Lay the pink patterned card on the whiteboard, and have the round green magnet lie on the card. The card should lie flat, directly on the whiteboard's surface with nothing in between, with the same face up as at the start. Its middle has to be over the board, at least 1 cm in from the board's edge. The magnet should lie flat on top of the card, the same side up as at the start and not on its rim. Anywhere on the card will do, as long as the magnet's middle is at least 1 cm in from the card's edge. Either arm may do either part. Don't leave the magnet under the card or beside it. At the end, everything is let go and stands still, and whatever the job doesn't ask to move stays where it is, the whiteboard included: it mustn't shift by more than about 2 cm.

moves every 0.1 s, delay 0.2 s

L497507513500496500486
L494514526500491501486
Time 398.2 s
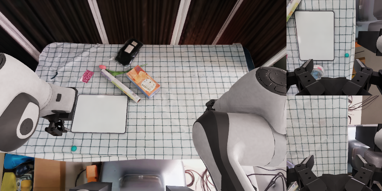C566 R559645280500600497497497400085e554558164 L433642289501600500498500400085e429557171

L490520538500487501490
L491519534499489501500
L490521537498489501500
L490522540499488501500
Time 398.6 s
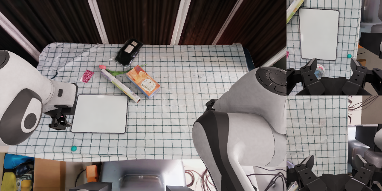C566 R559645280500600497497497400085e554558164 L432644294501600501505501400071e430555176

L489523545499486501500
L491519536499489501500
L490520538499488501500
L490521541500487501500
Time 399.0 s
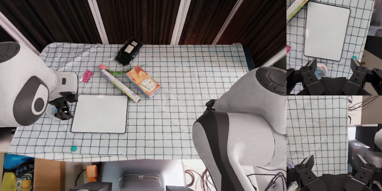C566 R559645280500600497497497400085e554558164 L430650304501600500516500401071e430551189

L489523545500486501500
L491519536500489501500
L491520538499489501500
L490521541500488501500
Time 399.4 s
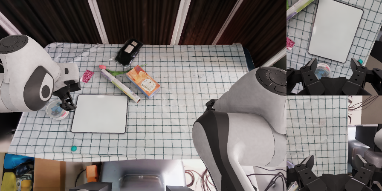C566 R559645280500600497497497400085e554558164 L427655314501600500527500404071e431550201

L489523546500486501500
L491519537500489501500
L490521538500489501500
L490522541500488501500
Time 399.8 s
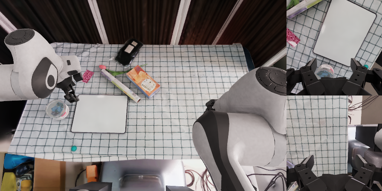C566 R559645280500600497497497400085e554558164 L425660324501600500538500408071e430550214

L488524545500486501500
L490520537500489501500
L489522539500489501500
L489523541500488501500
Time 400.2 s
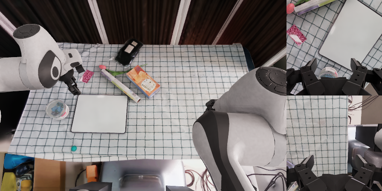C566 R559645280500600497497497400085e554558164 L423666333501600500549499413071e429552225

L487524546500486501500
L489520538500489501500
L488522539500488501500
L487524541501487501500
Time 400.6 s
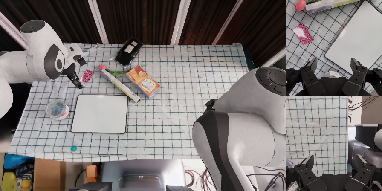C566 R559645280500600497497497400085e554558164 L421672345501600499559499419071e428557238

L486526545501486501500
L488522537501489501500
L489525537500489501500
L489528538500488501500
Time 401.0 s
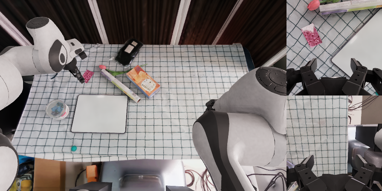C566 R559645280500600497497497400085e554558164 L418677353501600500567499426071e427561247

L489531542500486501500
L491526534500489501500
L492531533500488501500
L493535532500487501500
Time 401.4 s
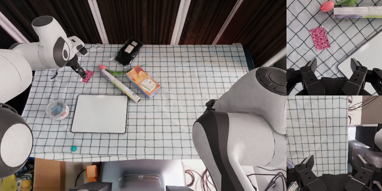C566 R559645280500600497497497400085e554558164 L415684362501600499575499434071e426568256

L494538532501486501500
L495532528501489500500
L497532522501490500500
L499528517501491500500
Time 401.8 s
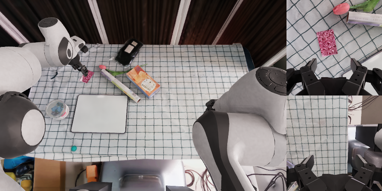C566 R559645280500600497497497400085e554558164 L413692369500600499582499443071e425575264

L499525514501491500500
L500522511501492500500
L500519510502493501500
L500516509502494501500
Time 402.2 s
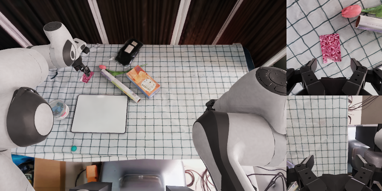C566 R559645280500600497497497400085e554558164 L412700373501600498586499450071e424581269

L500514508501495501500
L500513507501495500500
L500513507501495500500
L500513507501495500500
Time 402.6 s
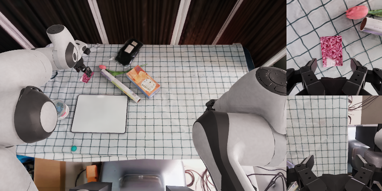C566 R559645280500600497497497400085e554558164 L412704374500600499589499454071e425584271

L500511507501497500500
L500508506502498501500
L500505506
L500503505
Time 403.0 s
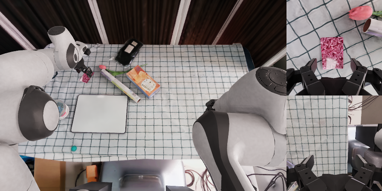C566 R559645280500600497497497400085e554558164 L412707375501600498590499456071e425586273

L500503504
L500503503
L501503503
L501503502
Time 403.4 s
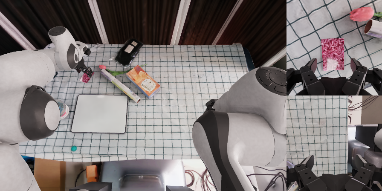C566 R559645280500600497497497400085e554558164 L412707375500600499590500456071e425586273

L501502501
hold
hold
L499504501500499499500
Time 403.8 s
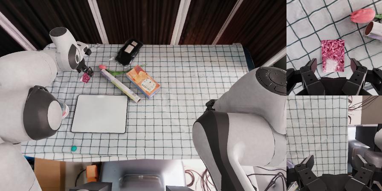C566 R559645280500600497497497400085e554558164 L413708376500600500590500457071e426587273

L499508501
L499511501
L499512501500499500500
L499512501
L499509501
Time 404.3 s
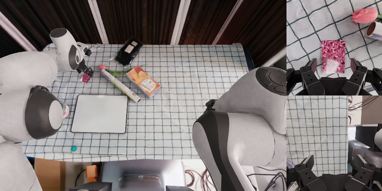C566 R559645280500600497497497400085e554558164 L412710376500600500591500458071e426588274

L499507501
L500507501
L500504501
L500503501
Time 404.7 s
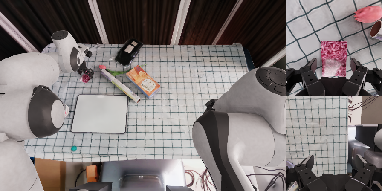C566 R559645280500600497497497400085e554558164 L412713376500600500591500458071e426589275

hold
hold
hold
hold
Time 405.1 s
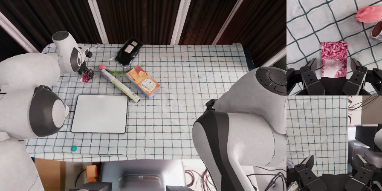C566 R559645280500600497497497400085e554558164 L412714376500600500591500458071e426590275

L500500500499499500488
L500500500499499500488
L500500499499500500492
hold
hold
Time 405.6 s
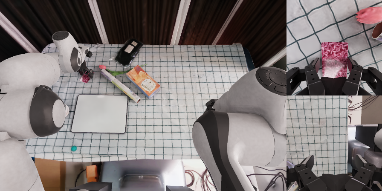C566 R559645280500600497497497400085e554558164 L412714377500600500591501459059e426590276

hold
hold
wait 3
L500499500500500500488
L500499500500500500488
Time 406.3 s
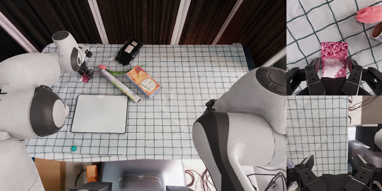C566 R559645280500600497497497400085e554558164 L412714376500600500591500459059e426590276

L500499500500500500492
L500500499500500500494
L500500499500500500494
L500500499500500500495
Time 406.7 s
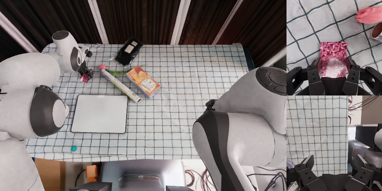C566 R559645280500600497497497400085e554558164 L412714376500600500591500459052e426590275

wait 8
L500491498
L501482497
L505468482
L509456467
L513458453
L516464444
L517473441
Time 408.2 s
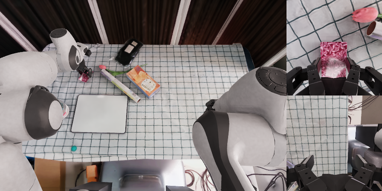C566 R559645280500600497497497400085e554558164 L413708374500600500591500459052e426586272

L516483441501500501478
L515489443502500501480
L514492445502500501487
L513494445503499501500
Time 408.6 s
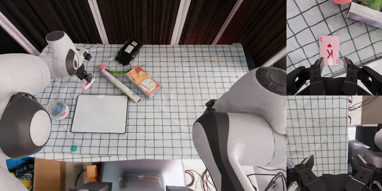C566 R559645280500600497497497400085e554558164 L417701360501600498591498459038e428574263

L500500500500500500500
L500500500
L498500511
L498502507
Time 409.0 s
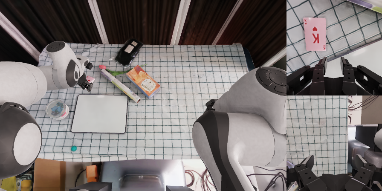C566 R559645280500600497497497400085e554558164 L421701348502600497591497458030e429568256

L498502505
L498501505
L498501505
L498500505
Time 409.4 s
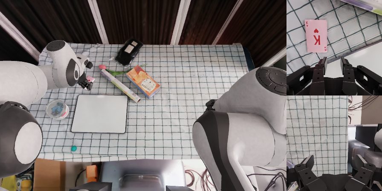C566 R559645280500600497497497400085e554558164 L420701349501600497591498458030e429568257

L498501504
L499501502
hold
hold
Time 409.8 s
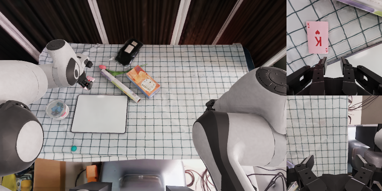C566 R559645280500600497497497400085e554558164 L420701350501600497591498459030e429569258

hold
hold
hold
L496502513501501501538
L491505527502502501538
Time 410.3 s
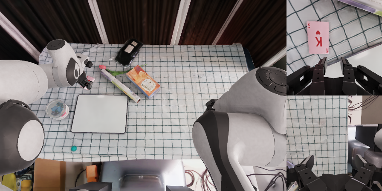C566 R559645280500600497497497400085e554558164 L420702350501600497591498459030e429569258

L490506529503501501533
L489513533502501501524
L489519532501500501515
L490521531500500500505
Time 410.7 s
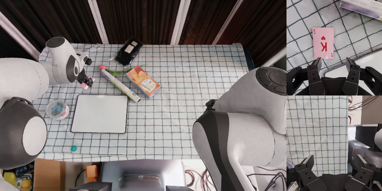C566 R559645280500600497497497400085e554558164 L418702356500600499591499458057e428572261

L491520528
L493520520
L495518513
L498516507
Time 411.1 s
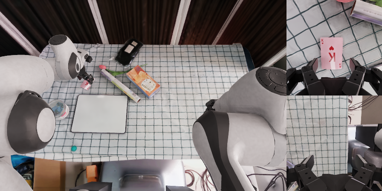C566 R559645280500600497497497400085e554558164 L416707363499600500590500457067e428578267

L499513504
L500511504
L500510504
L500509504
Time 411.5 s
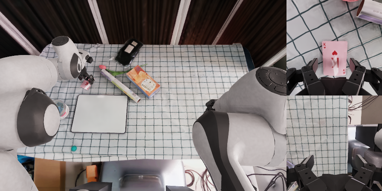C566 R559645280500600497497497400085e554558164 L415711365499600498590500457067e428581270

L500509504
L500509505
L500506505
L500505506
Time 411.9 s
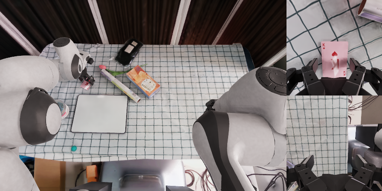C566 R559645280500600497497497400085e554558164 L415714364499600497590500457067e428583271

L500503506503500499500
L500502506503500499500
L500502505503500499500
L500502505503499499500
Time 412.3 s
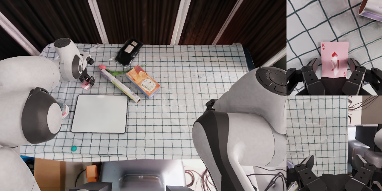C566 R559645280500600497497497400085e554558164 L415715364499600497590500457067e428583271

L500502504
L501502502
hold
L502500500
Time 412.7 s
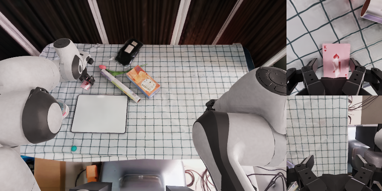C566 R559645280500600497497497400085e554558164 L414715366499600499590500457067e428584271

L502500499
L502500499
L502500499
L502498499
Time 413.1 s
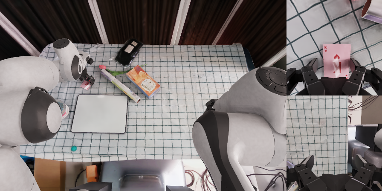C566 R559645280500600497497497400085e554558164 L414715366500600499591500457067e427584272

L502496499
L504496497
L504496495
L503497495
L501498495
L500498494
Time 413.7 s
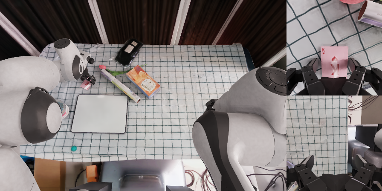C566 R559645280500600497497497400085e554558164 L416715367500600500590500457067e427584272

L499498494
L499498494
L499498494
L499498494
L499498494
L499498494
L499498495
L499498496
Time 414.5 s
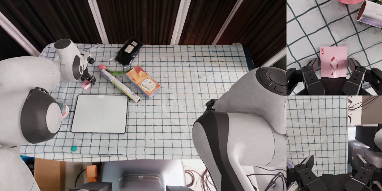C566 R559645280500600497497497400085e554558164 L416715366500600500590500457067e427584271

L499498498
L499498499
L499498500
L500498501
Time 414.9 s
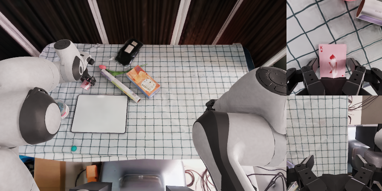C566 R559645280500600497497497400085e554558164 L416715365500600500591500458067e427583271

L500498502
L501498501
L500498501
hold
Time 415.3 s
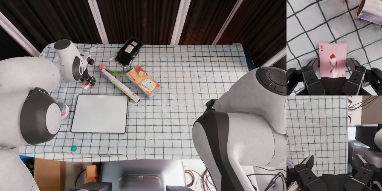C566 R559645280500600497497497400085e554558164 L416715365500600500591500458067e428583271

hold
hold
hold
hold
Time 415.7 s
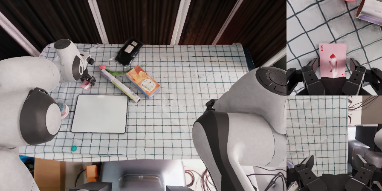C566 R559645280500600497497497400085e554558164 L416714365500600500591500458067e428583271

hold
L499501502
L498502503
L498502503
L498502503
L498502502
L498503502
L499503502
L499503501
L499503502
L499503501
L499503501
L499502501
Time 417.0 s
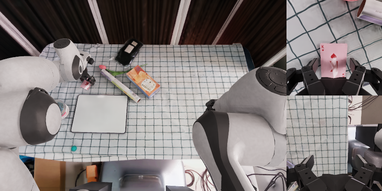C566 R559645280500600497497497400085e554558164 L416714365500600499591500458067e428583271

hold
hold
hold
hold
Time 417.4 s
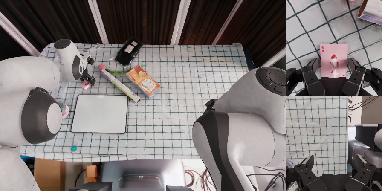C566 R559645280500600497497497400085e554558164 L415715365500600499591500458067e428583271

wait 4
L501500500500501500493
L501500500500500500493
L501500500500500500495
L502501499
L502501499
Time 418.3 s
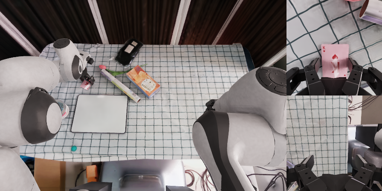C566 R559645280500600497497497400085e554558164 L415715366500600500590500457060e427583271

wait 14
L501500499500500500494
L501500499500500500494
hold
L500502498
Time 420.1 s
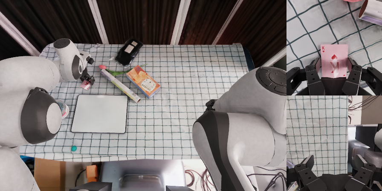C566 R559645280500600497497497400085e554558164 L415714366500600500590500457055e428583271

L500502498
L500502498
L500502498
L500502498
L500502498
L500502498
L500502498500500500494
L500502498500500500494
L500502498500500500494
L500502498
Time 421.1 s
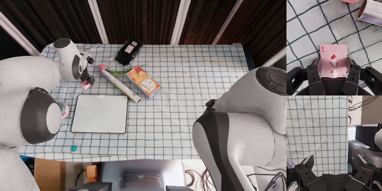C566 R559645280500600497497497400085e554558164 L415714366500600500590500457053e428583271

L500502498
L500502498
L500502498
L500502498
L500502498
L500502498
L500502498
L500502498
L500502498
L500502498
L500502498
L500502498
L500502498
L500497498
L500492498
L499489494500492500490
L498487489500484500490
L495487483500478500490
L493487479500475500490
L490487475501473500490
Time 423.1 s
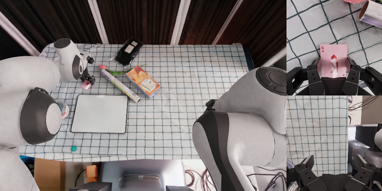C566 R559645280500600497497497400085e554558164 L416714365500600499593500464053e428583271

L489488474501472500490
L489488472502471500490
L489488472503471500490
L489488471503471501490
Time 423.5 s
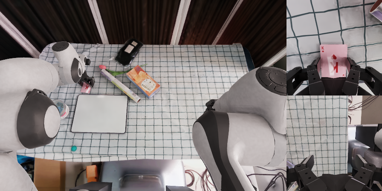C566 R559645280500600497497497400085e554558164 L415714358500600497600499492053e429579268

L489488470503472501490
L489488471503471501490
L490488472503472500490
L491487480503479500490
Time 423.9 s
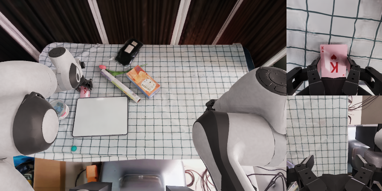C566 R559645280500600497497497400085e554558164 L413714350500600497598501519053e430576265

L492488483503481500490
L492487486504481501490
L493488488504481501490
L495487492504486500490
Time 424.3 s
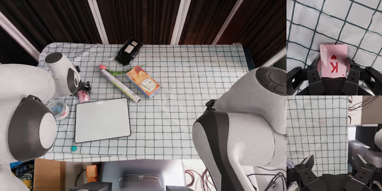C566 R559645280500600497497497400085e554558164 L412714344500600496593501536053e431573262

L495488493504486500490
L494489494504485500490
L494490494504482500490
L494490496503486500490
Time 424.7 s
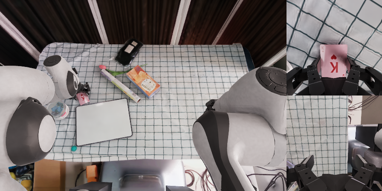C566 R559645280500600497497497400085e554558164 L411714341500600497588501548053e432572261

L495491498503483501490
L495493500503479501490
L495493501503482501490
L493493502503488501490
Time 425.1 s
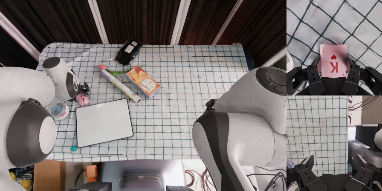C566 R559645280500600497497497400085e554558164 L411714339501600497580502560053e433571260

L492493503503493501490
L491493503503495500490
L491493503504496500490
L491493504504496500490
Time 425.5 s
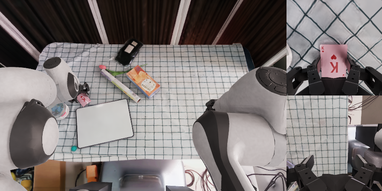C566 R559645280500600497497497400085e554558164 L412714338500600497574502568053e434571260

L493493504503498501490
L498494503
L502495502
L504496501
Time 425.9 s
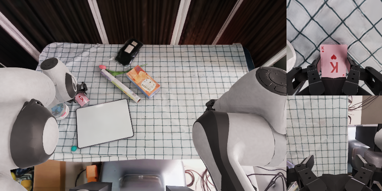C566 R559645280500600497497497400085e554558164 L409714339500600499571501571053e434571260

L502498500
hold
hold
hold
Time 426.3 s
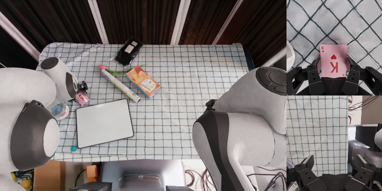C566 R559645280500600497497497400085e554558164 L410712339500600500571500570053e435570259

hold
hold
hold
L500491501
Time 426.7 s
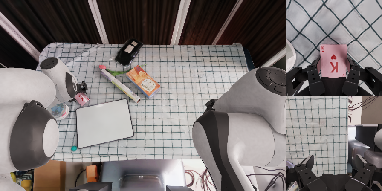C566 R559645280500600497497497400085e554558164 L410712339500600500571500570053e435570259

L500482501
L502481497500508500490
L504483491499516500490
L510489478498523500490
L514494469497526500490
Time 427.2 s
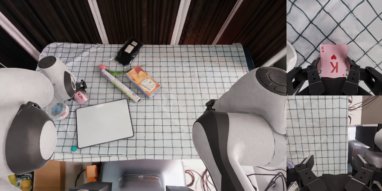C566 R559645280500600497497497400085e554558164 L410709340500600502574499568053e434569257

L517498465498526500490
L518499467499524501490
L515499471500520501490
L510499481500514501490
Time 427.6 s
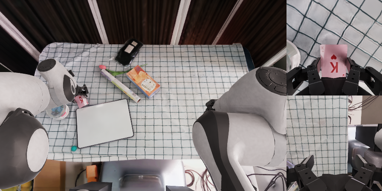C566 R559645280500600497497497400085e554558164 L413708333501600500588499548053e434565253

L507500485500513501490
L505502489500514501490
L505504491500514501490
L504505492500513501490
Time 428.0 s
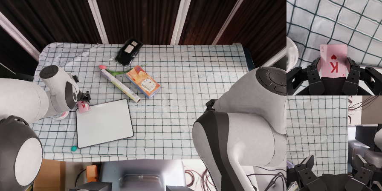C566 R559645280500600497497497400085e554558164 L416708327501600500594499535053e433563249

L503504494500510501490
L500504497500507501490
L499506499500504501490
L498507500
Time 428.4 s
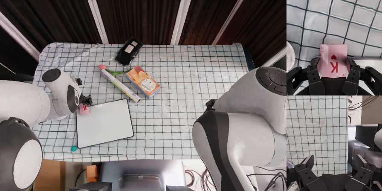C566 R559645280500600497497497400085e554558164 L418710324501600500597499524053e434563249

L497506501
L497506502
L497505503
L498505503
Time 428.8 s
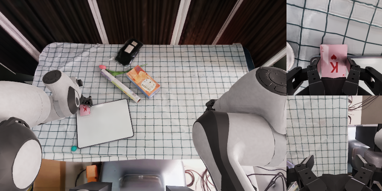C566 R559645280500600497497497400085e554558164 L418711323501600500598499522053e433563249

L498505503
L498505503
L498505503
L498504503
L499502503
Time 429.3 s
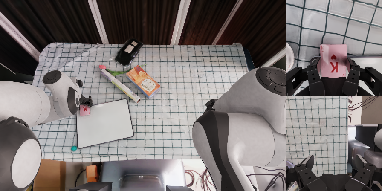C566 R559645280500600497497497400085e554558164 L418711323501600500598499521053e433563249

L499501504
L500500504
L500499502
L501500501
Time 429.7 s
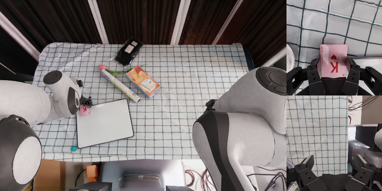C566 R559645280500600497497497400085e554558164 L417712324500600500598500520053e433563250

L501500499
hold
hold
L500499499499500500517
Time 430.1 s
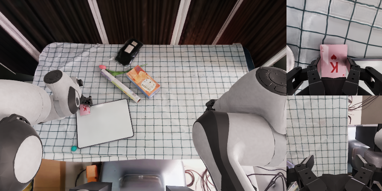C566 R559645280500600497497497400085e554558164 L417712324500600500598500521053e433564251

L500499499499500500517
L500499499500500500517
L500499499500500500508
hold
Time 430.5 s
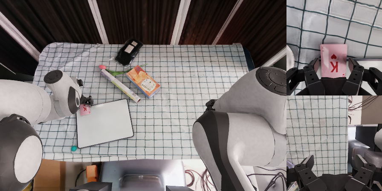C566 R559645280500600497497497400085e554558164 L417712324500600500598500521066e433564251

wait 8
L500491499
L500483499
L501481500492500498500
L501481501485500496500
L501486505479500495500
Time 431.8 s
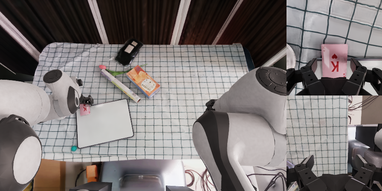C566 R559645280500600497497497400085e554558164 L417711324500600499598500521070e433563250

L499492509477500495500
L497499512476500496500
L495506513475500496500
L494510514474501496500
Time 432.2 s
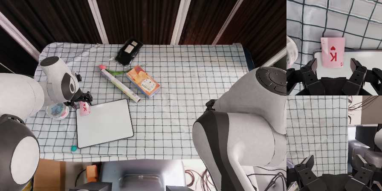C566 R559645280500600497497497400085e554558164 L418704323507597476598499522070e432565252

L494512515474501495500
L495513516474501495500
L497513517475501494500
L498513517475501493500
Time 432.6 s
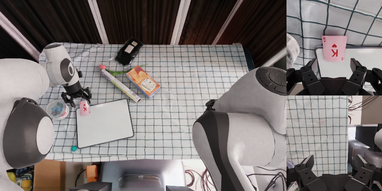C566 R559645280500600497497497400085e554558164 L417703323510587452597501522070e432574263

L500512518475501493500
L500512518475501492500
L500513519475501492500
L501514517482501494500
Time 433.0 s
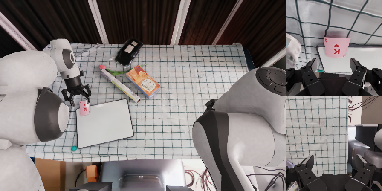C566 R559645280500600497497497400085e554558164 L416703325514571431598502522070e430589274

L501515515490500495500
L503513512496500496500
L504507509498500496500
L505503508500500496500
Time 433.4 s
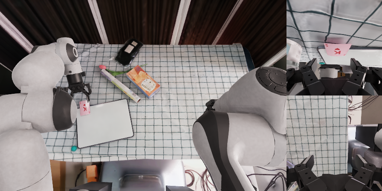C566 R559645280500600497497497400085e554558164 L415705327515559421598503521070e427602281

L505503507500499496500
L504504504500499497500
L503505501
L502505500
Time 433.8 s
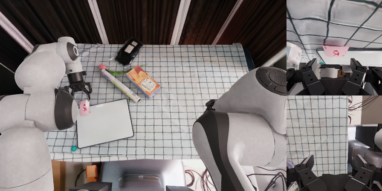C566 R559645280500600497497497400085e554558164 L415705329516559421598501521070e426606283

L502503499
L502501500
L503499500
L502498500
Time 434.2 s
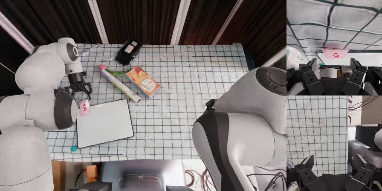C566 R559645280500600497497497400085e554558164 L415707329517558420598500521070e425608283

L502498500
L501498499
hold
hold
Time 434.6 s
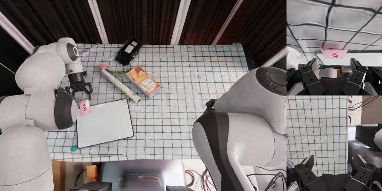C566 R559645280500600497497497400085e554558164 L416707329518558420598500521070e425608283

hold
hold
hold
hold
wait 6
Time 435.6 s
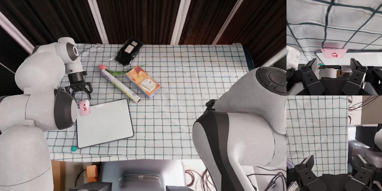C566 R559645280500600497497497400085e554558164 L416707329518558421598500522070e425607283

hold
hold
hold
hold
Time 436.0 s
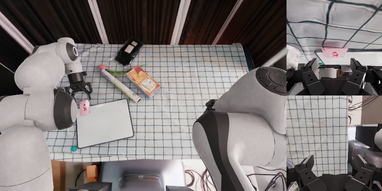C566 R559645280500600497497497400085e554558164 L416706329518558420598500522070e425607283

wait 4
L500506501
L500509501
L500512501
L500514501
L500516502
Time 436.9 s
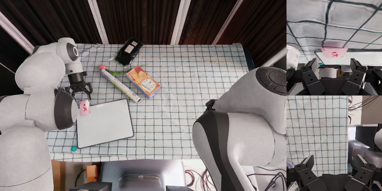C566 R559645280500600497497497400085e554558164 L416707328518558420598500522070e425607283

L500517502
L500517503
L500515503
L500512503
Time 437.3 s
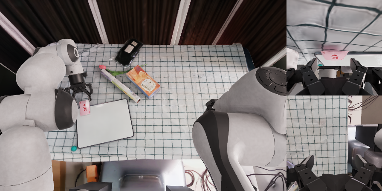C566 R559645280500600497497497400085e554558164 L416709328518558420598500522070e425608283

L500510504
L500509504
L500508504
L500508504
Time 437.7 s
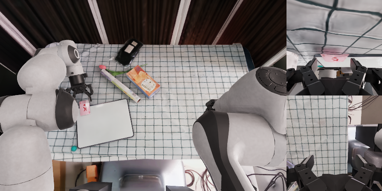C566 R559645280500600497497497400085e554558164 L416710328518558420598500522070e425609283

L500508504
L500506504
L500504504
L500501503
L500499502
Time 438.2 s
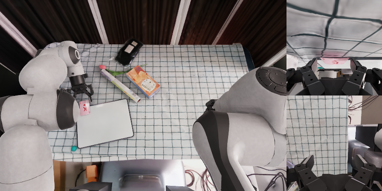C566 R559645280500600497497497400085e554558164 L416712328517558420598500522070e426610284

L500498501
L500498500
L500498499
L500498498
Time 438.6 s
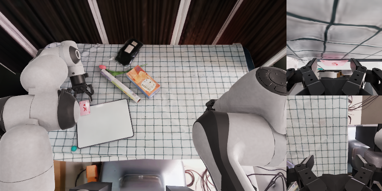C566 R559645280500600497497497400085e554558164 L416712329517559421598500521070e426611284

L500498498
L499498497
L499498497
L499499498
L499499498
hold
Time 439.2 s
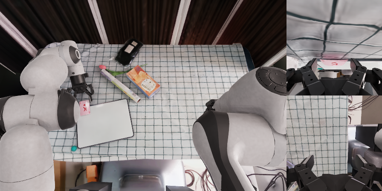C566 R559645280500600497497497400085e554558164 L416712329517558421598500521070e425611284

hold
hold
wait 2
L500499500500501500488
L500499500500501500488
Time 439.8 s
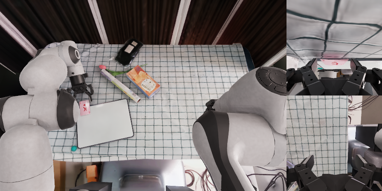C566 R559645280500600497497497400085e554558164 L416712329518558421598500522070e425611284

L500499500500501500480
L499499500500500500489
L499499500500500500491
L499499500500500500494
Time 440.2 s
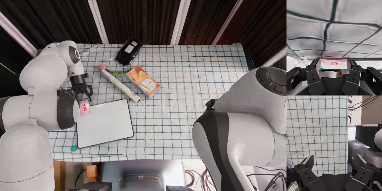C566 R559645280500600497497497400085e554558164 L416712329518558420598500522053e425611284

L499499500500500500494
L499499500500500500495
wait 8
L500489500
L500478500
L502467496495501499490
L505461491489501498490
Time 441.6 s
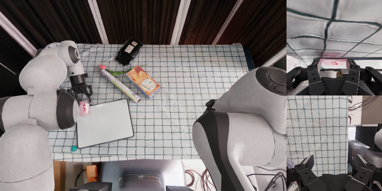C566 R559645280500600497497497400085e554558164 L416710329518558420598499522052e425610284

L513458477484501497490
L520461466481501497490
L525473459480500497490
L528483458481500498490
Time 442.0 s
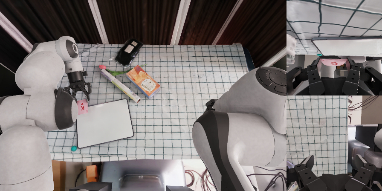C566 R559645280500600497497497400085e554558164 L419698325520548414598498522052e425608283

L527491460483500499490
L521496471494507480490
L514498482503513460490
L507498491511517443490
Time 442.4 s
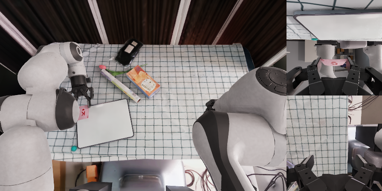C566 R559645280500600497497497400085e554558164 L425693314521530407598496520052e426608283

L501497495514519435490
L498497496515519431490
L497499496516520430490
L498501496516520429490
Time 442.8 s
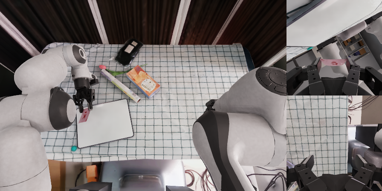C566 R559645280500600497497497400085e554558164 L428692312520526406583444502052e424607283

L500502496517521429490
L501503496517521429490
L501505496517521430490
L501506497517520430490
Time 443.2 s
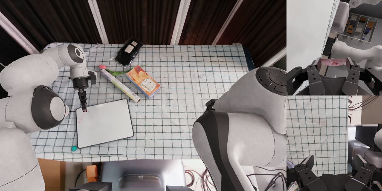C566 R559645280500600497497497400085e554558164 L427691312521526406521405479052e417607282

L501508498517520429490
L501510498517520429490
L502512498517520429490
L502513499517520429490
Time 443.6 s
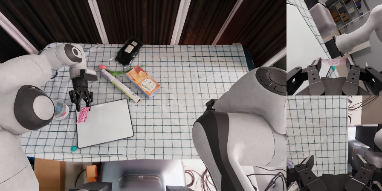C566 R559645280500600497497497400085e554558164 L427689311520526405448421467052e411606280

L503513499517520428490
L504519494506512448490
L505524489496506468490
L505524488491502484490
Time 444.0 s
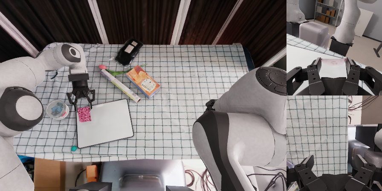C566 R559645280500600497497497400085e554558164 L427689311520526406405481475052e405609279

L505526491492501491490
L505524495495500495490
L504520499498500498490
L502516500
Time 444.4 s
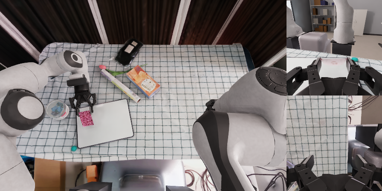C566 R559645280500600497497497400085e554558164 L428695307521516404402499479052e403615280

L502514501
L501513501
L501515501
L501518502
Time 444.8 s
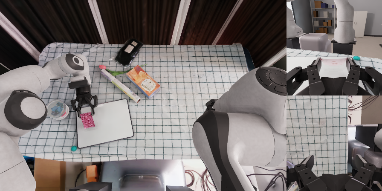C566 R559645280500600497497497400085e554558164 L428697306521515403402500478052e402618281

L501517502
L501516502
L502514503
L501513503
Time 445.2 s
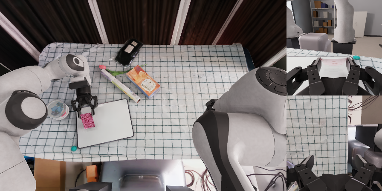C566 R559645280500600497497497400085e554558164 L428698306521514403402500478052e402618281

L501512503
L501512503
L502511502
L502509502
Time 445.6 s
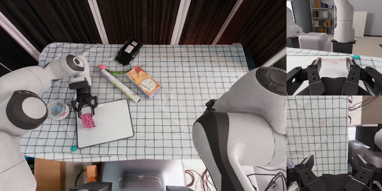C566 R559645280500600497497497400085e554558164 L428699306521515403402500479052e402619281

L501505501
L500502501
hold
L498498500
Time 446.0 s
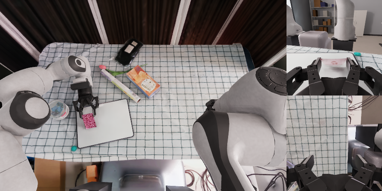C566 R559645280500600497497497400085e554558164 L429702307521515403402500479052e403621281

L499498500
L499498499
L500498499
L500498499
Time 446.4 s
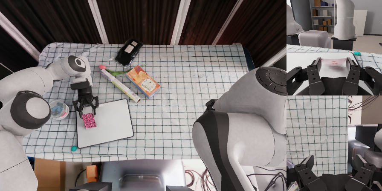C566 R559645280500600497497497400085e554558164 L428702307521516403402500479052e403621282

L500498499
L500498499
L500498499
L500498499
L500498499
L500498499
L500498499
L500498499
L500498498
L500499498
L500499498
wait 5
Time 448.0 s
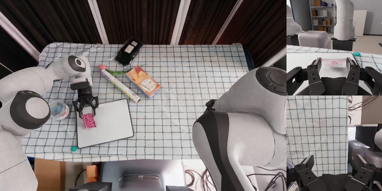C566 R559645280500600497497497400085e554558164 L428701306520516403402500479052e403621281

hold
L501502501
L501504501
L500506503
L500508505
L500508505
L501508505
L502507506500500499520
L502507506500500500520
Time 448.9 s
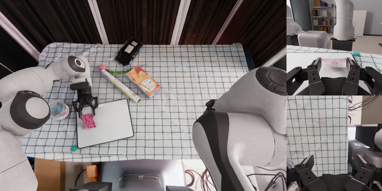C566 R559645280500600497497497400085e554558164 L428702306521515403402500479052e403621281

L502507506500500500519
L502507506500500500510
L502506505500500500513
L501505503500500500513
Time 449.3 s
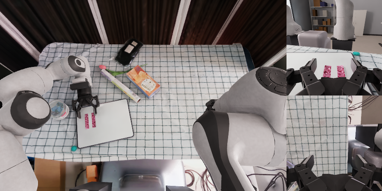C566 R559645280500600497497497400085e554558164 L428702307520516403402500479072e403621282

L502492497507500501509
L503480492515500503500
L507474481523500505500
L509467468527501506500
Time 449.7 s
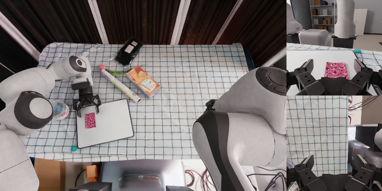C566 R559645280500600497497497400085e554558164 L429704308521520404402500478085e403618281

L510468455528501508500
L510474442527501509500
L512483430526502510500
L515492422525502509500
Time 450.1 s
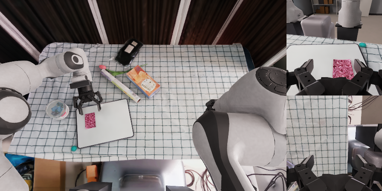C566 R559645280500600497497497400085e554558164 L433699310522544413403503477085e401600274

L511497429516501507500
L511499430517500507500
L511501439521498507500
L512501444525497508500
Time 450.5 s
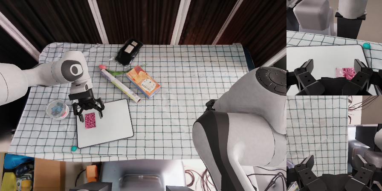C566 R559645280500600497497497400085e554558164 L437696298517564425402502480085e404576259

L510500442527498510500
L507503441528498511500
L502507440529498513500
L495515443530498514500
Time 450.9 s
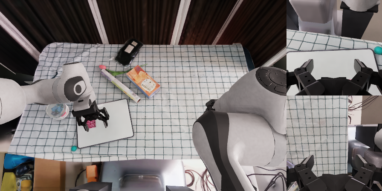C566 R559645280500600497497497400085e554558164 L446697288517579441402506480085e414562243

L488522447530497516500
L481529458529497517500
L477530469527497516500
L477528478522497513500
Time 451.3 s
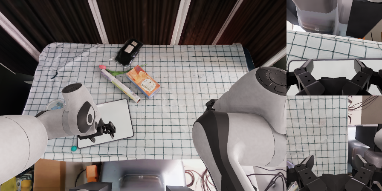C566 R559645280500600497497497400085e554558164 L453701276515592464402508480085e435552224

L478524483514497509500
L481521487508497506500
L485519489504496504500
L487518490501495503500
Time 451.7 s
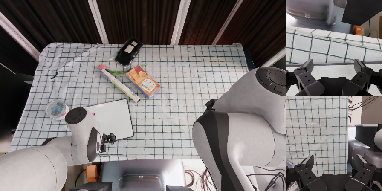C566 R559645280500600497497497400085e554558164 L451707272505599484402502483085e443552216

L489518490500495502500
L490517490500495501500
L491517489500495501500
L492516488500495501500
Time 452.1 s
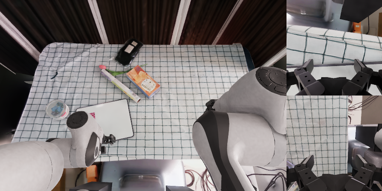C566 R559645280500600497497497400085e554558164 L449711273503599487401501483085e439552222

L493512487499495500500
L493509487499494500500
L493506488500495500500
L492504490501495501500
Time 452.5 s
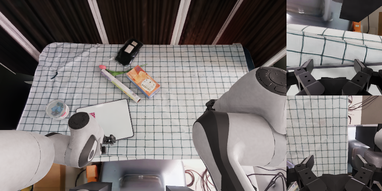C566 R559645280500600497497497400085e554558164 L449714272503599486401501483085e432553228

L491504491501495501500
L491504490500495502500
L492503490500496502500
L494503491
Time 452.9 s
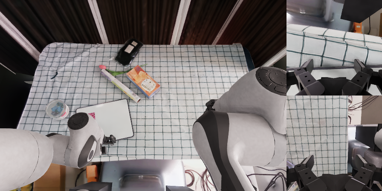C566 R559645280500600497497497400085e554558164 L449714272504599486402501482085e431553229

L495502493
L496502494
L498500499
L500499503
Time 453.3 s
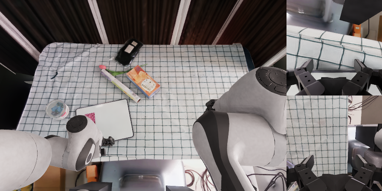C566 R559645280500600497497497400085e554558164 L448715269503599486402500478085e431553229

L501498505
L501498505
L501498504
L501498504
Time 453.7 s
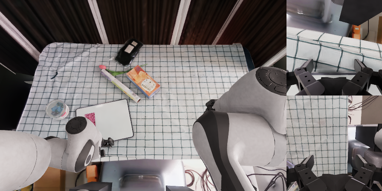C566 R559645280500600497497497400085e554558164 L447716269503599486402500478085e431553229

L501499502
hold
hold
hold
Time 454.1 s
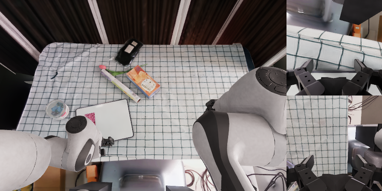C566 R559645280500600497497497400085e554558164 L447715270503599487402500478085e431553229

hold
L498500502
L497500505500502500500
L492500508500504500500
L488500511499505500500
L484501514499507500500
L481501517499509499500
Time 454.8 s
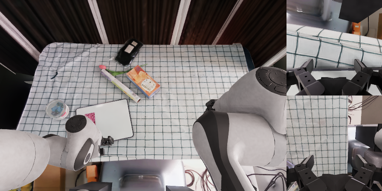C566 R559645280500600497497497400085e554558164 L446715271502599488402500481085e430553229

L481502519498510499500
L483502519498510498500
L488503515498507498500
L491504513498507498500
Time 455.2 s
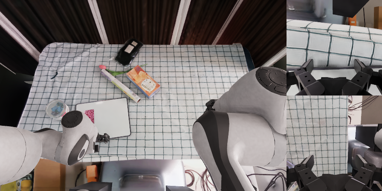C566 R559645280500600497497497400085e554558164 L440714276500599488401498489085e427554230

L492504509497506498500
L493505508497506498500
L493505507497506498500
L495505505498504499500
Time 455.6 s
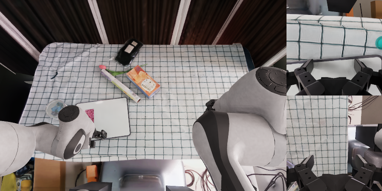C566 R559645280500600497497497400085e554558164 L436714281499599488400499495085e424554232

L495505504498504499500
L495505504498504499500
L495504505497504499500
L495504505497504499500
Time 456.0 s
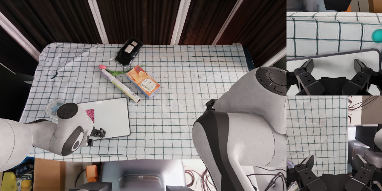C566 R559645280500600497497497400085e554558164 L435714283499599489400499499085e423555233

L497504503497503498500
L498505501498502498500
L499505499498501498500
L499505498
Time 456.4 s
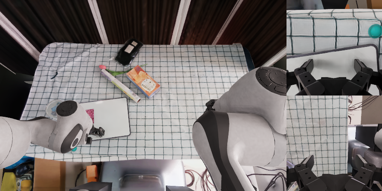C566 R559645280500600497497497400085e554558164 L434714285498599488400499501085e422555233

L499505498
L499505498
L500505499
L500503499
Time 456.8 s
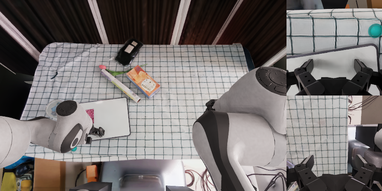C566 R559645280500600497497497400085e554558164 L433714285499599488400499502085e421555234

L500502500
L500502499
L500502499
L500502500
L500504500
L498506502499502500500
L497507503
L496508505499503500500
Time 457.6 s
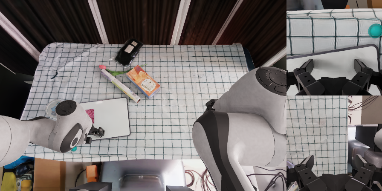C566 R559645280500600497497497400085e554558164 L433715285499599487400500503085e421556234

L495509507499504499500e486508514
L493512510499504499500
L493514511498504499500e480513521
L491515513498505499500
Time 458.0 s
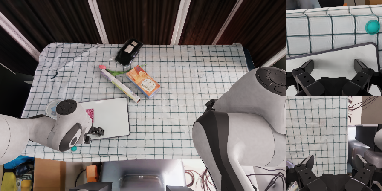C566 R559645280500600497497497400085e554558164 L432715286498599488400499506085e419556236

L494514512498503498500
L496514512498503498500
L497511512499503499500
L498511509499503499500
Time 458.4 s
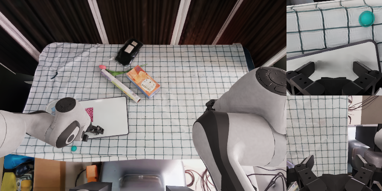C566 R559645280500600497497497400085e554558164 L429718289498599487401499512085e416558239

L498511509500503500500
L498511509500503500500
L498510508
L498512508499501499500
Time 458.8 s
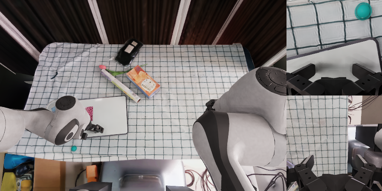C566 R559645280500600497497497400085e554558164 L428719291497599487401499516085e413560242

L497511508499501498500
L498511507
L499510505
L499510505e489510513
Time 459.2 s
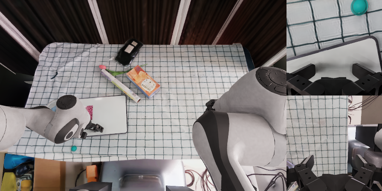C566 R559645280500600497497497400085e554558164 L427719293496599488402498519085e413561242

L499511504
L500500500500500500500
L500500500
L500499500
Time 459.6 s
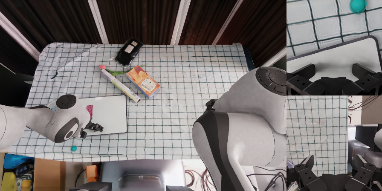C566 R559645280500600497497497400085e554558164 L427719293496599488402498519085e413561242

L500498499
L501497499
L501497498
L501496498
L501495497
L501494497
L501495497
L501495497
L502495497
L502495497
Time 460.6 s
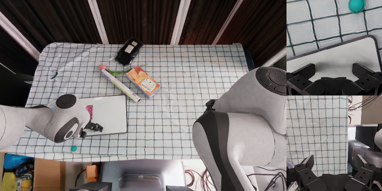C566 R559645280500600497497497400085e554558164 L427719293496599488402498520085e413560242

L501495497
L501495497
L501496497
L500497496
L500499496
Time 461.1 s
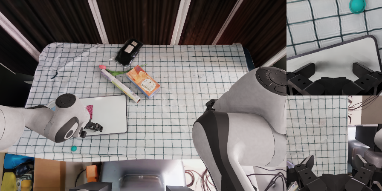C566 R559645280500600497497497400085e554558164 L427718293496599488402498519085e414560241

L500500496
L500501497
L500502497
L500502497
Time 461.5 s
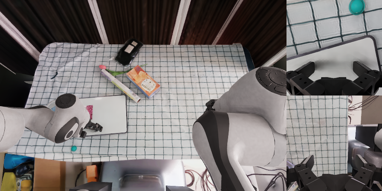C566 R559645280500600497497497400085e554558164 L427717293495599489402498519085e415559240

L500503497
L500492497
L500481497
L495470489500495500465
L488463481501491501465
L479470471501493503468
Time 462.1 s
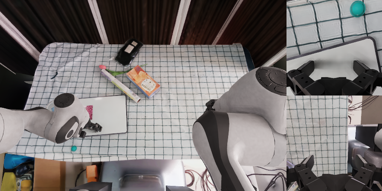C566 R559645280500600497497497400085e554558164 L428714292499599487401501517081e418557236

L474479467502496505479
L473486468502499506489
L480491478502501505500
L486498488503502504500
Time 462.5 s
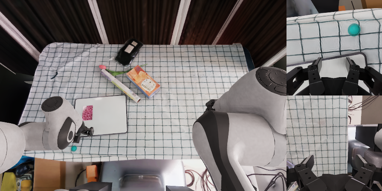C566 R559645280500600497497497400085e554558164 L424709283501599486400502509050e427553227

L490503496504502503500
L493506501504501501500
L496506505504502501500
L499507509504501500500
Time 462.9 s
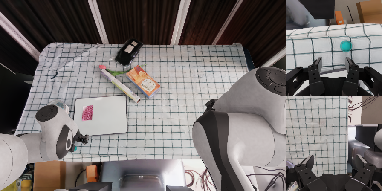C566 R559645280500600497497497400085e554558164 L419709275497599485400498509049e432552222

L502508513504501500500
L504510514503500499500
L506510515503500499500
L506510516503499498500
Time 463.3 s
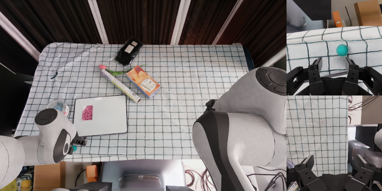C566 R559645280500600497497497400085e554558164 L417710274495599485401497511049e430552223

L506510517504499498500
L505507518504499497500
L504505518504499497500
L504503518504499498500
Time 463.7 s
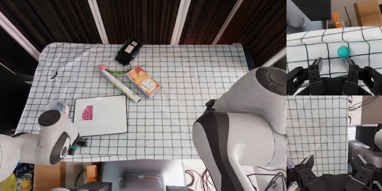C566 R559645280500600497497497400085e554558164 L418713273495599485401496511049e426552226

L504502518504499498500
L504502518504499498500
L504502518504499498500
L504502518504499498500
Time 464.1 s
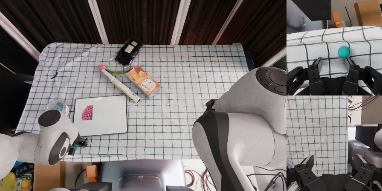C566 R559645280500600497497497400085e554558164 L418713273495599484401497511049e424553227

L504502518504499498500
L504497519504499497500
L504492520504499496500
L505492523504499496500
L504493524504501498500
L503494524503501499500
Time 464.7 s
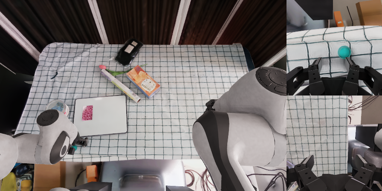C566 R559645280500600497497497400085e554558164 L418713274498599485400499510049e425553226

L502495524
L502496522
L502497519
L503498516
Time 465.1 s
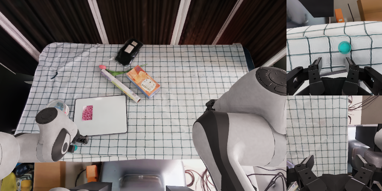C566 R559645280500600497497497400085e554558164 L419712277498599487400500510049e426553226

L503499514
L503499514
L503499512
L503500509
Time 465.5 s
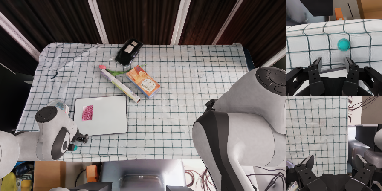C566 R559645280500600497497497400085e554558164 L419711278498599487400500510049e425553226

L502501505
hold
hold
L499500498
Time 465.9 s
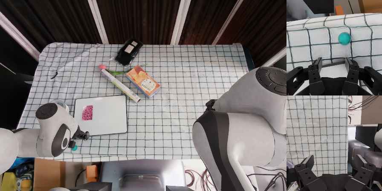C566 R559645280500600497497497400085e554558164 L419711281500599488401501511049e424553227

L498500498
L498499498
L498499498
L498499499
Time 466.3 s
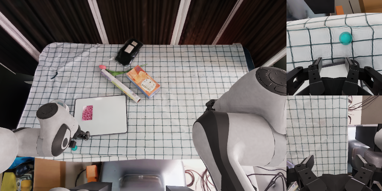C566 R559645280500600497497497400085e554558164 L420711281500599488401501510049e423553228

L499499499
L499499499
L499499499
L499499499
L499499499
L499499499
L499499499
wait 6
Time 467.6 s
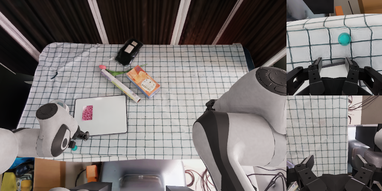C566 R559645280500600497497497400085e554558164 L419711281499599488401500510049e424553227

L501500496
L500500492499500500500
L500499490
L500498491
L501501494
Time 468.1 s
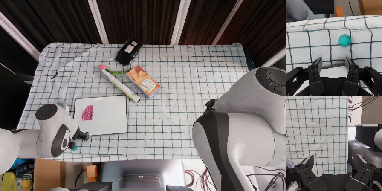C566 R559645280500600497497497400085e554558164 L419711280499599487400501509049e424553227

L501503497
L502505500
L502507502
L502507502
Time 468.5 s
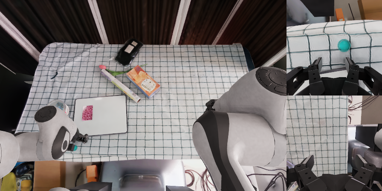C566 R559645280500600497497497400085e554558164 L419712277499599486400500509049e425553226

L504507503
L505506504
L506505505
L505504506
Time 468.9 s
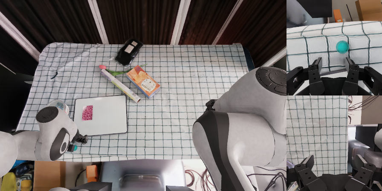C566 R559645280500600497497497400085e554558164 L418712276497599485401498510049e424553227

L505504506
L505504505
L504503504
L502502503
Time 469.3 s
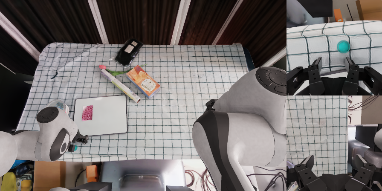C566 R559645280500600497497497400085e554558164 L418713277497599486401499510049e423553227

L501501503
L499500502
hold
hold
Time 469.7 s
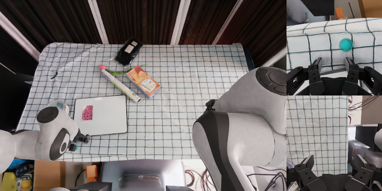C566 R559645280500600497497497400085e554558164 L419714278499599487401501510049e421554228

L499499499
L499499499
L499499499
L499499499
L499499499
L499499499
L499499499
L499499499
L499499499
L499499499
L499499499
L499499498
L499500501
L498500503
L498501506
L497501509
L497501511
L497502512
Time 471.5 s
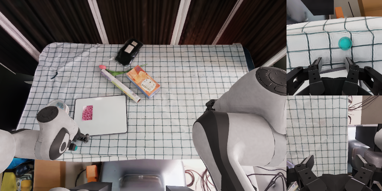C566 R559645280500600497497497400085e554558164 L419713279498599488401500510049e421554228

L498503512
L500504512
L501504513497499499500
L502505513497499498500
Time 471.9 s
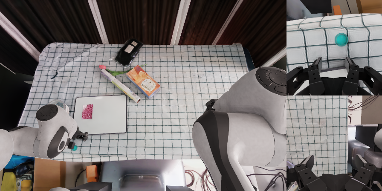C566 R559645280500600497497497400085e554558164 L417713281497599488401498510049e421554229

L503505511
L504505509
L503496503
L502487498
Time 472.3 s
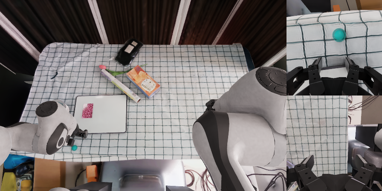C566 R559645280500600497497497400085e554558164 L416712284497599488400499510049e419554229

L499482486498495499500
L492480477499492501500
L488482470499491502500
L486488468499491503500
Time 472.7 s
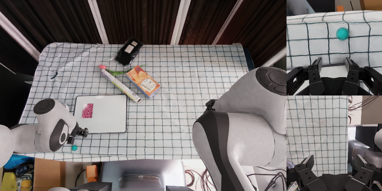C566 R559645280500600497497497400085e554558164 L418709283502599487400503504049e425553227

L489493471499492503500
L494496477499493502500
L498498481499494500500
L499499486499495499500
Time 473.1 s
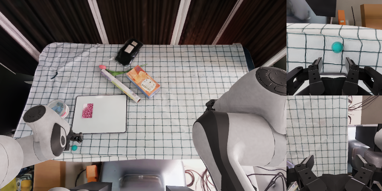C566 R559645280500600497497497400085e554558164 L413707276500599487400500495049e434551221

L500499489499497499500
L501501491499495498500
L502502491499493498500e494499497
L502504491499491498500
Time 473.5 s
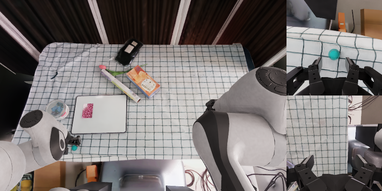C566 R559645280500600497497497400085e554558164 L412707271500599486401499488049e437551218

L504504492499493498500
L505503495499496499500
L506503498
L506502500
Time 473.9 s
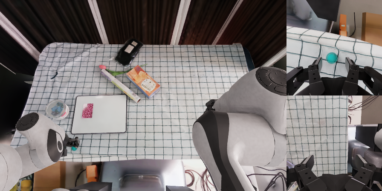C566 R559645280500600497497497400085e554558164 L411707269502599486402499481049e436551218

L506502500
L506502500
L505502500
L504502500
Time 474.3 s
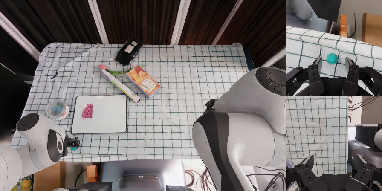C566 R559645280500600497497497400085e554558164 L411707269502599486402499481049e436551218

L502502500
L501502500
hold
hold
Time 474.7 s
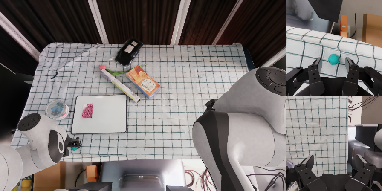C566 R559645280500600497497497400085e554558164 L412708269502599485402499480049e436551218

hold
L499500502
L499499502
L499499502
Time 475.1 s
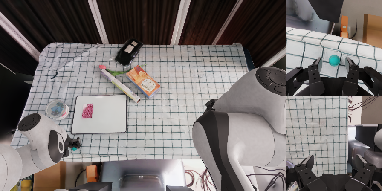C566 R559645280500600497497497400085e554558164 L412708269503599485402500481049e435551218

L499500502
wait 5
L500504499
L499507499
L499510498
L500512498
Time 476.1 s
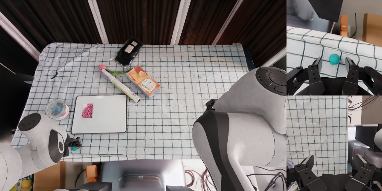C566 R559645280500600497497497400085e554558164 L412708269502599486402499481049e435551219

L501511498
L502511498
L502510499
L502507500
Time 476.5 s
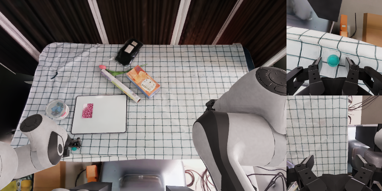C566 R559645280500600497497497400085e554558164 L412711269502599485402499481049e430551222

L502504500
L501502500
L500500501
hold
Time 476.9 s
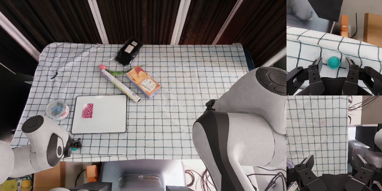C566 R559645280500600497497497400085e554558164 L412713268503599485402500481049e426552224

L500499500500500500484
L500499500500500500484
L500499499500500500487
hold
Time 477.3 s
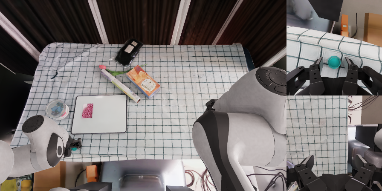C566 R559645280500600497497497400085e554558164 L412713269503599485402500481041e426552224

hold
hold
hold
hold
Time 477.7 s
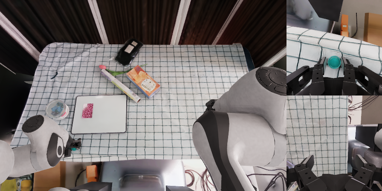C566 R559645280500600497497497400085e554558164 L412713269503599485402500481033e426552224

hold
hold
hold
L499499499500500501484
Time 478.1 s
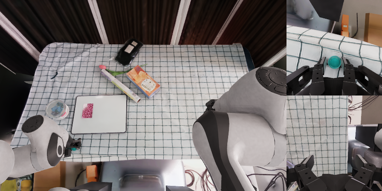C566 R559645280500600497497497400085e554558164 L412713269503599486402500480033e426552224

L499499499500500501484
L499500499500500501488
L500500498500500500490
L500501498500500500490
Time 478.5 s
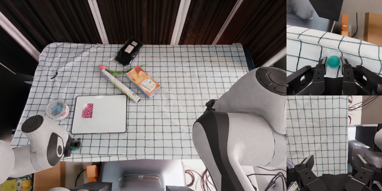C566 R559645280500600497497497400085e554558164 L412713269503599486402500480027e426552224

L500500499500500500490
hold
hold
hold
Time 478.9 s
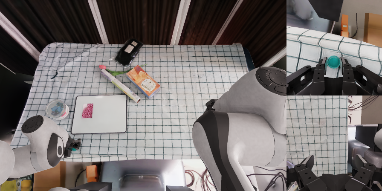C566 R559645280500600497497497400085e554558164 L412713269503599486402500480027e428552224

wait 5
L501492503
L502484506
L505480519
L507477532
L508479539
L511484545
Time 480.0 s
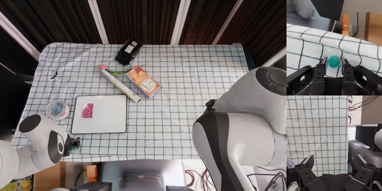C566 R559645280500600497497497400085e554558164 L412710271504599487402501480027e431551222

L513490547
L512495544497499499490
L513500546497498498490
L513504548497498497490
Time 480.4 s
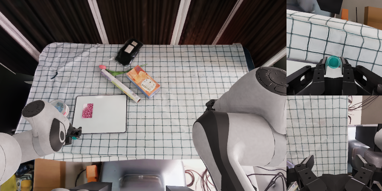C566 R559645280500600497497497400085e554558164 L414704283501599488402499482027e433551221

L512506547497497497490
L512508549497497497490
L511509550497497497490
L510510548497498497490
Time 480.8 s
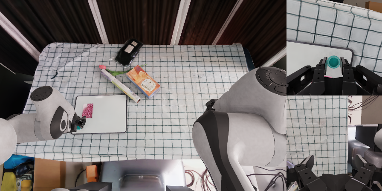C566 R559645280500600497497497400085e554558164 L418703295500599488402498482027e425553227

L508513543497498497490
L506516536497498498490
L503517529496498499490
L502516524496498499490
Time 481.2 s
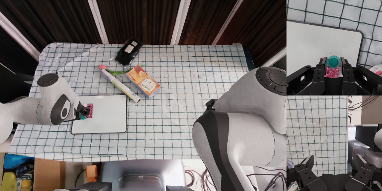C566 R559645280500600497497497400085e554558164 L421703308502599489402500482027e417556235

L500515520497498500490
L498513517497498500490
L497512514497498501490
L496511513497498501490e491512517
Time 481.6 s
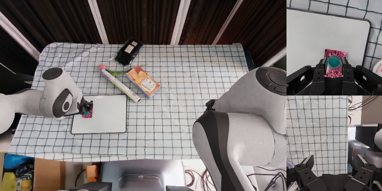C566 R559645280500600497497497400085e554558164 L423706315504599488402501482027e412560241

L496513510498498501490
L496515508498498502490
L496514505498498501490
L495512505498498501490
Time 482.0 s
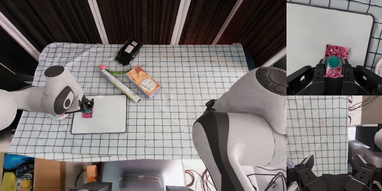C566 R559645280500600497497497400085e554558164 L424707317504599487402502482027e411562243

L494510505498498501490
L494509505498498502490
L494509504499498502490
L494508503498498502490
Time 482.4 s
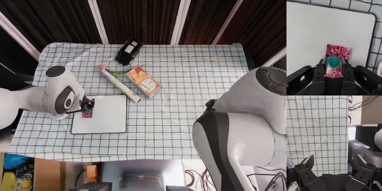C566 R559645280500600497497497400085e554558164 L424708318504599487402502482027e410563245

L496507503
L497505502
L499503502
hold
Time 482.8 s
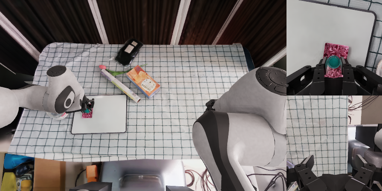C566 R559645280500600497497497400085e554558164 L423710318503599486402500480027e409564246

hold
hold
L500499498
L499499498
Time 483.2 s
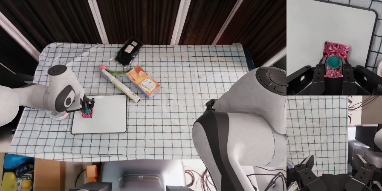C566 R559645280500600497497497400085e554558164 L423711319503599485402500480027e408565247

L499499498
L499499498
L499499498
L499499498
L499499498
L499499498
L499499498
L499499498
L499499499
L499499499
L499499499
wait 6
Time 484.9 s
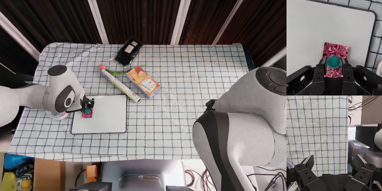C566 R559645280500600497497497400085e554558164 L422710318503599485402499480027e409564247

hold
L500500500501500499516
L500500500501500499516
L500500500501500499516
L501500501501500499506
hold
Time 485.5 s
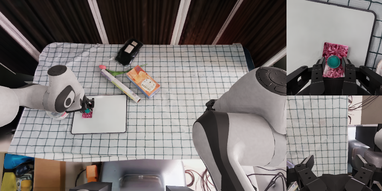C566 R559645280500600497497497400085e554558164 L422710318503599485402499480040e409564247

L502500501
hold
hold
hold
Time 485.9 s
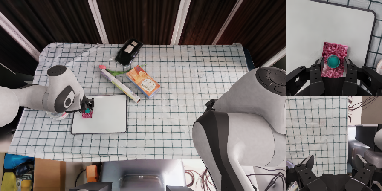C566 R559645280500600497497497400085e554558164 L422710318503599485402500480042e409564247

hold
hold
hold
hold
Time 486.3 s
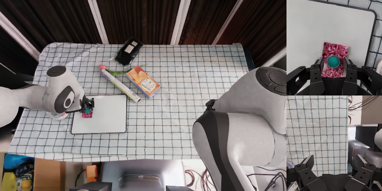C566 R559645280500600497497497400085e554558164 L422710318503599486402500480042e409564246

L500490500
L500482500
L499462500499500501526
L498445498499500502526
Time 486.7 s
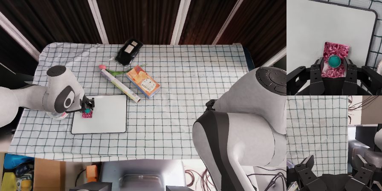C566 R559645280500600497497497400085e554558164 L423710319504599486402501480042e409564245

L497432496498501502539
L496426495498501503529
L496445494498501503520
L497466494499501503511
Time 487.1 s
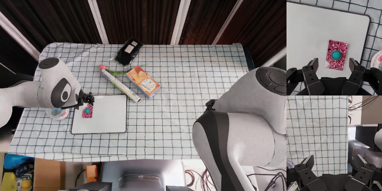C566 R559645280500600497497497400085e554558164 L423696320506599487402503479070e415558238

L498485495
L500497495
L500501495497500499500
L501501497497500499500
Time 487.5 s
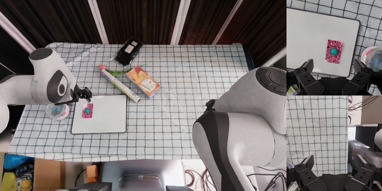C566 R559645280500600497497497400085e554558164 L422685320502599488402499480085e424554230

hold
L502499502
L502499503
L502499504
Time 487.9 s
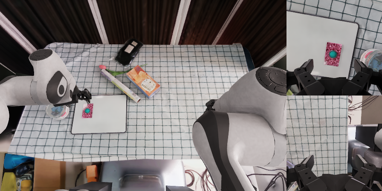C566 R559645280500600497497497400085e554558164 L422685318502599486402499480085e424554230

L502499504
L502500503
L501501502
hold
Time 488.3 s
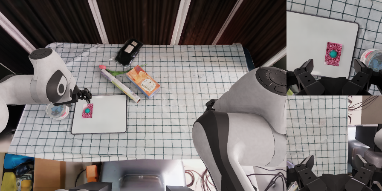C566 R559645280500600497497497400085e554558164 L422685318502599485402500480085e423554230

hold
hold
hold
hold
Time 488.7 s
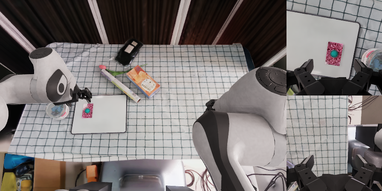C566 R559645280500600497497497400085e554558164 L423685319503599485402500480085e423554231

hold
hold
hold
hold
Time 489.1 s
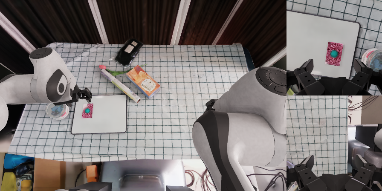C566 R559645280500600497497497400085e554558164 L423685319503599485402500480085e423554231

hold
hold
hold
hold
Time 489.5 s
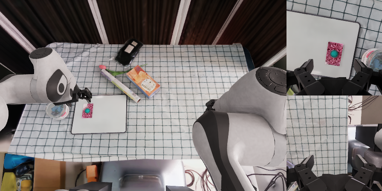C566 R559645280500600497497497400085e554558164 L423685319503599485402500480085e423554231

hold
hold
hold
hold
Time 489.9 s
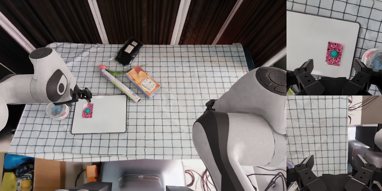C566 R559645280500600497497497400085e554558164 L423685319503599485402500480085e423554231

done
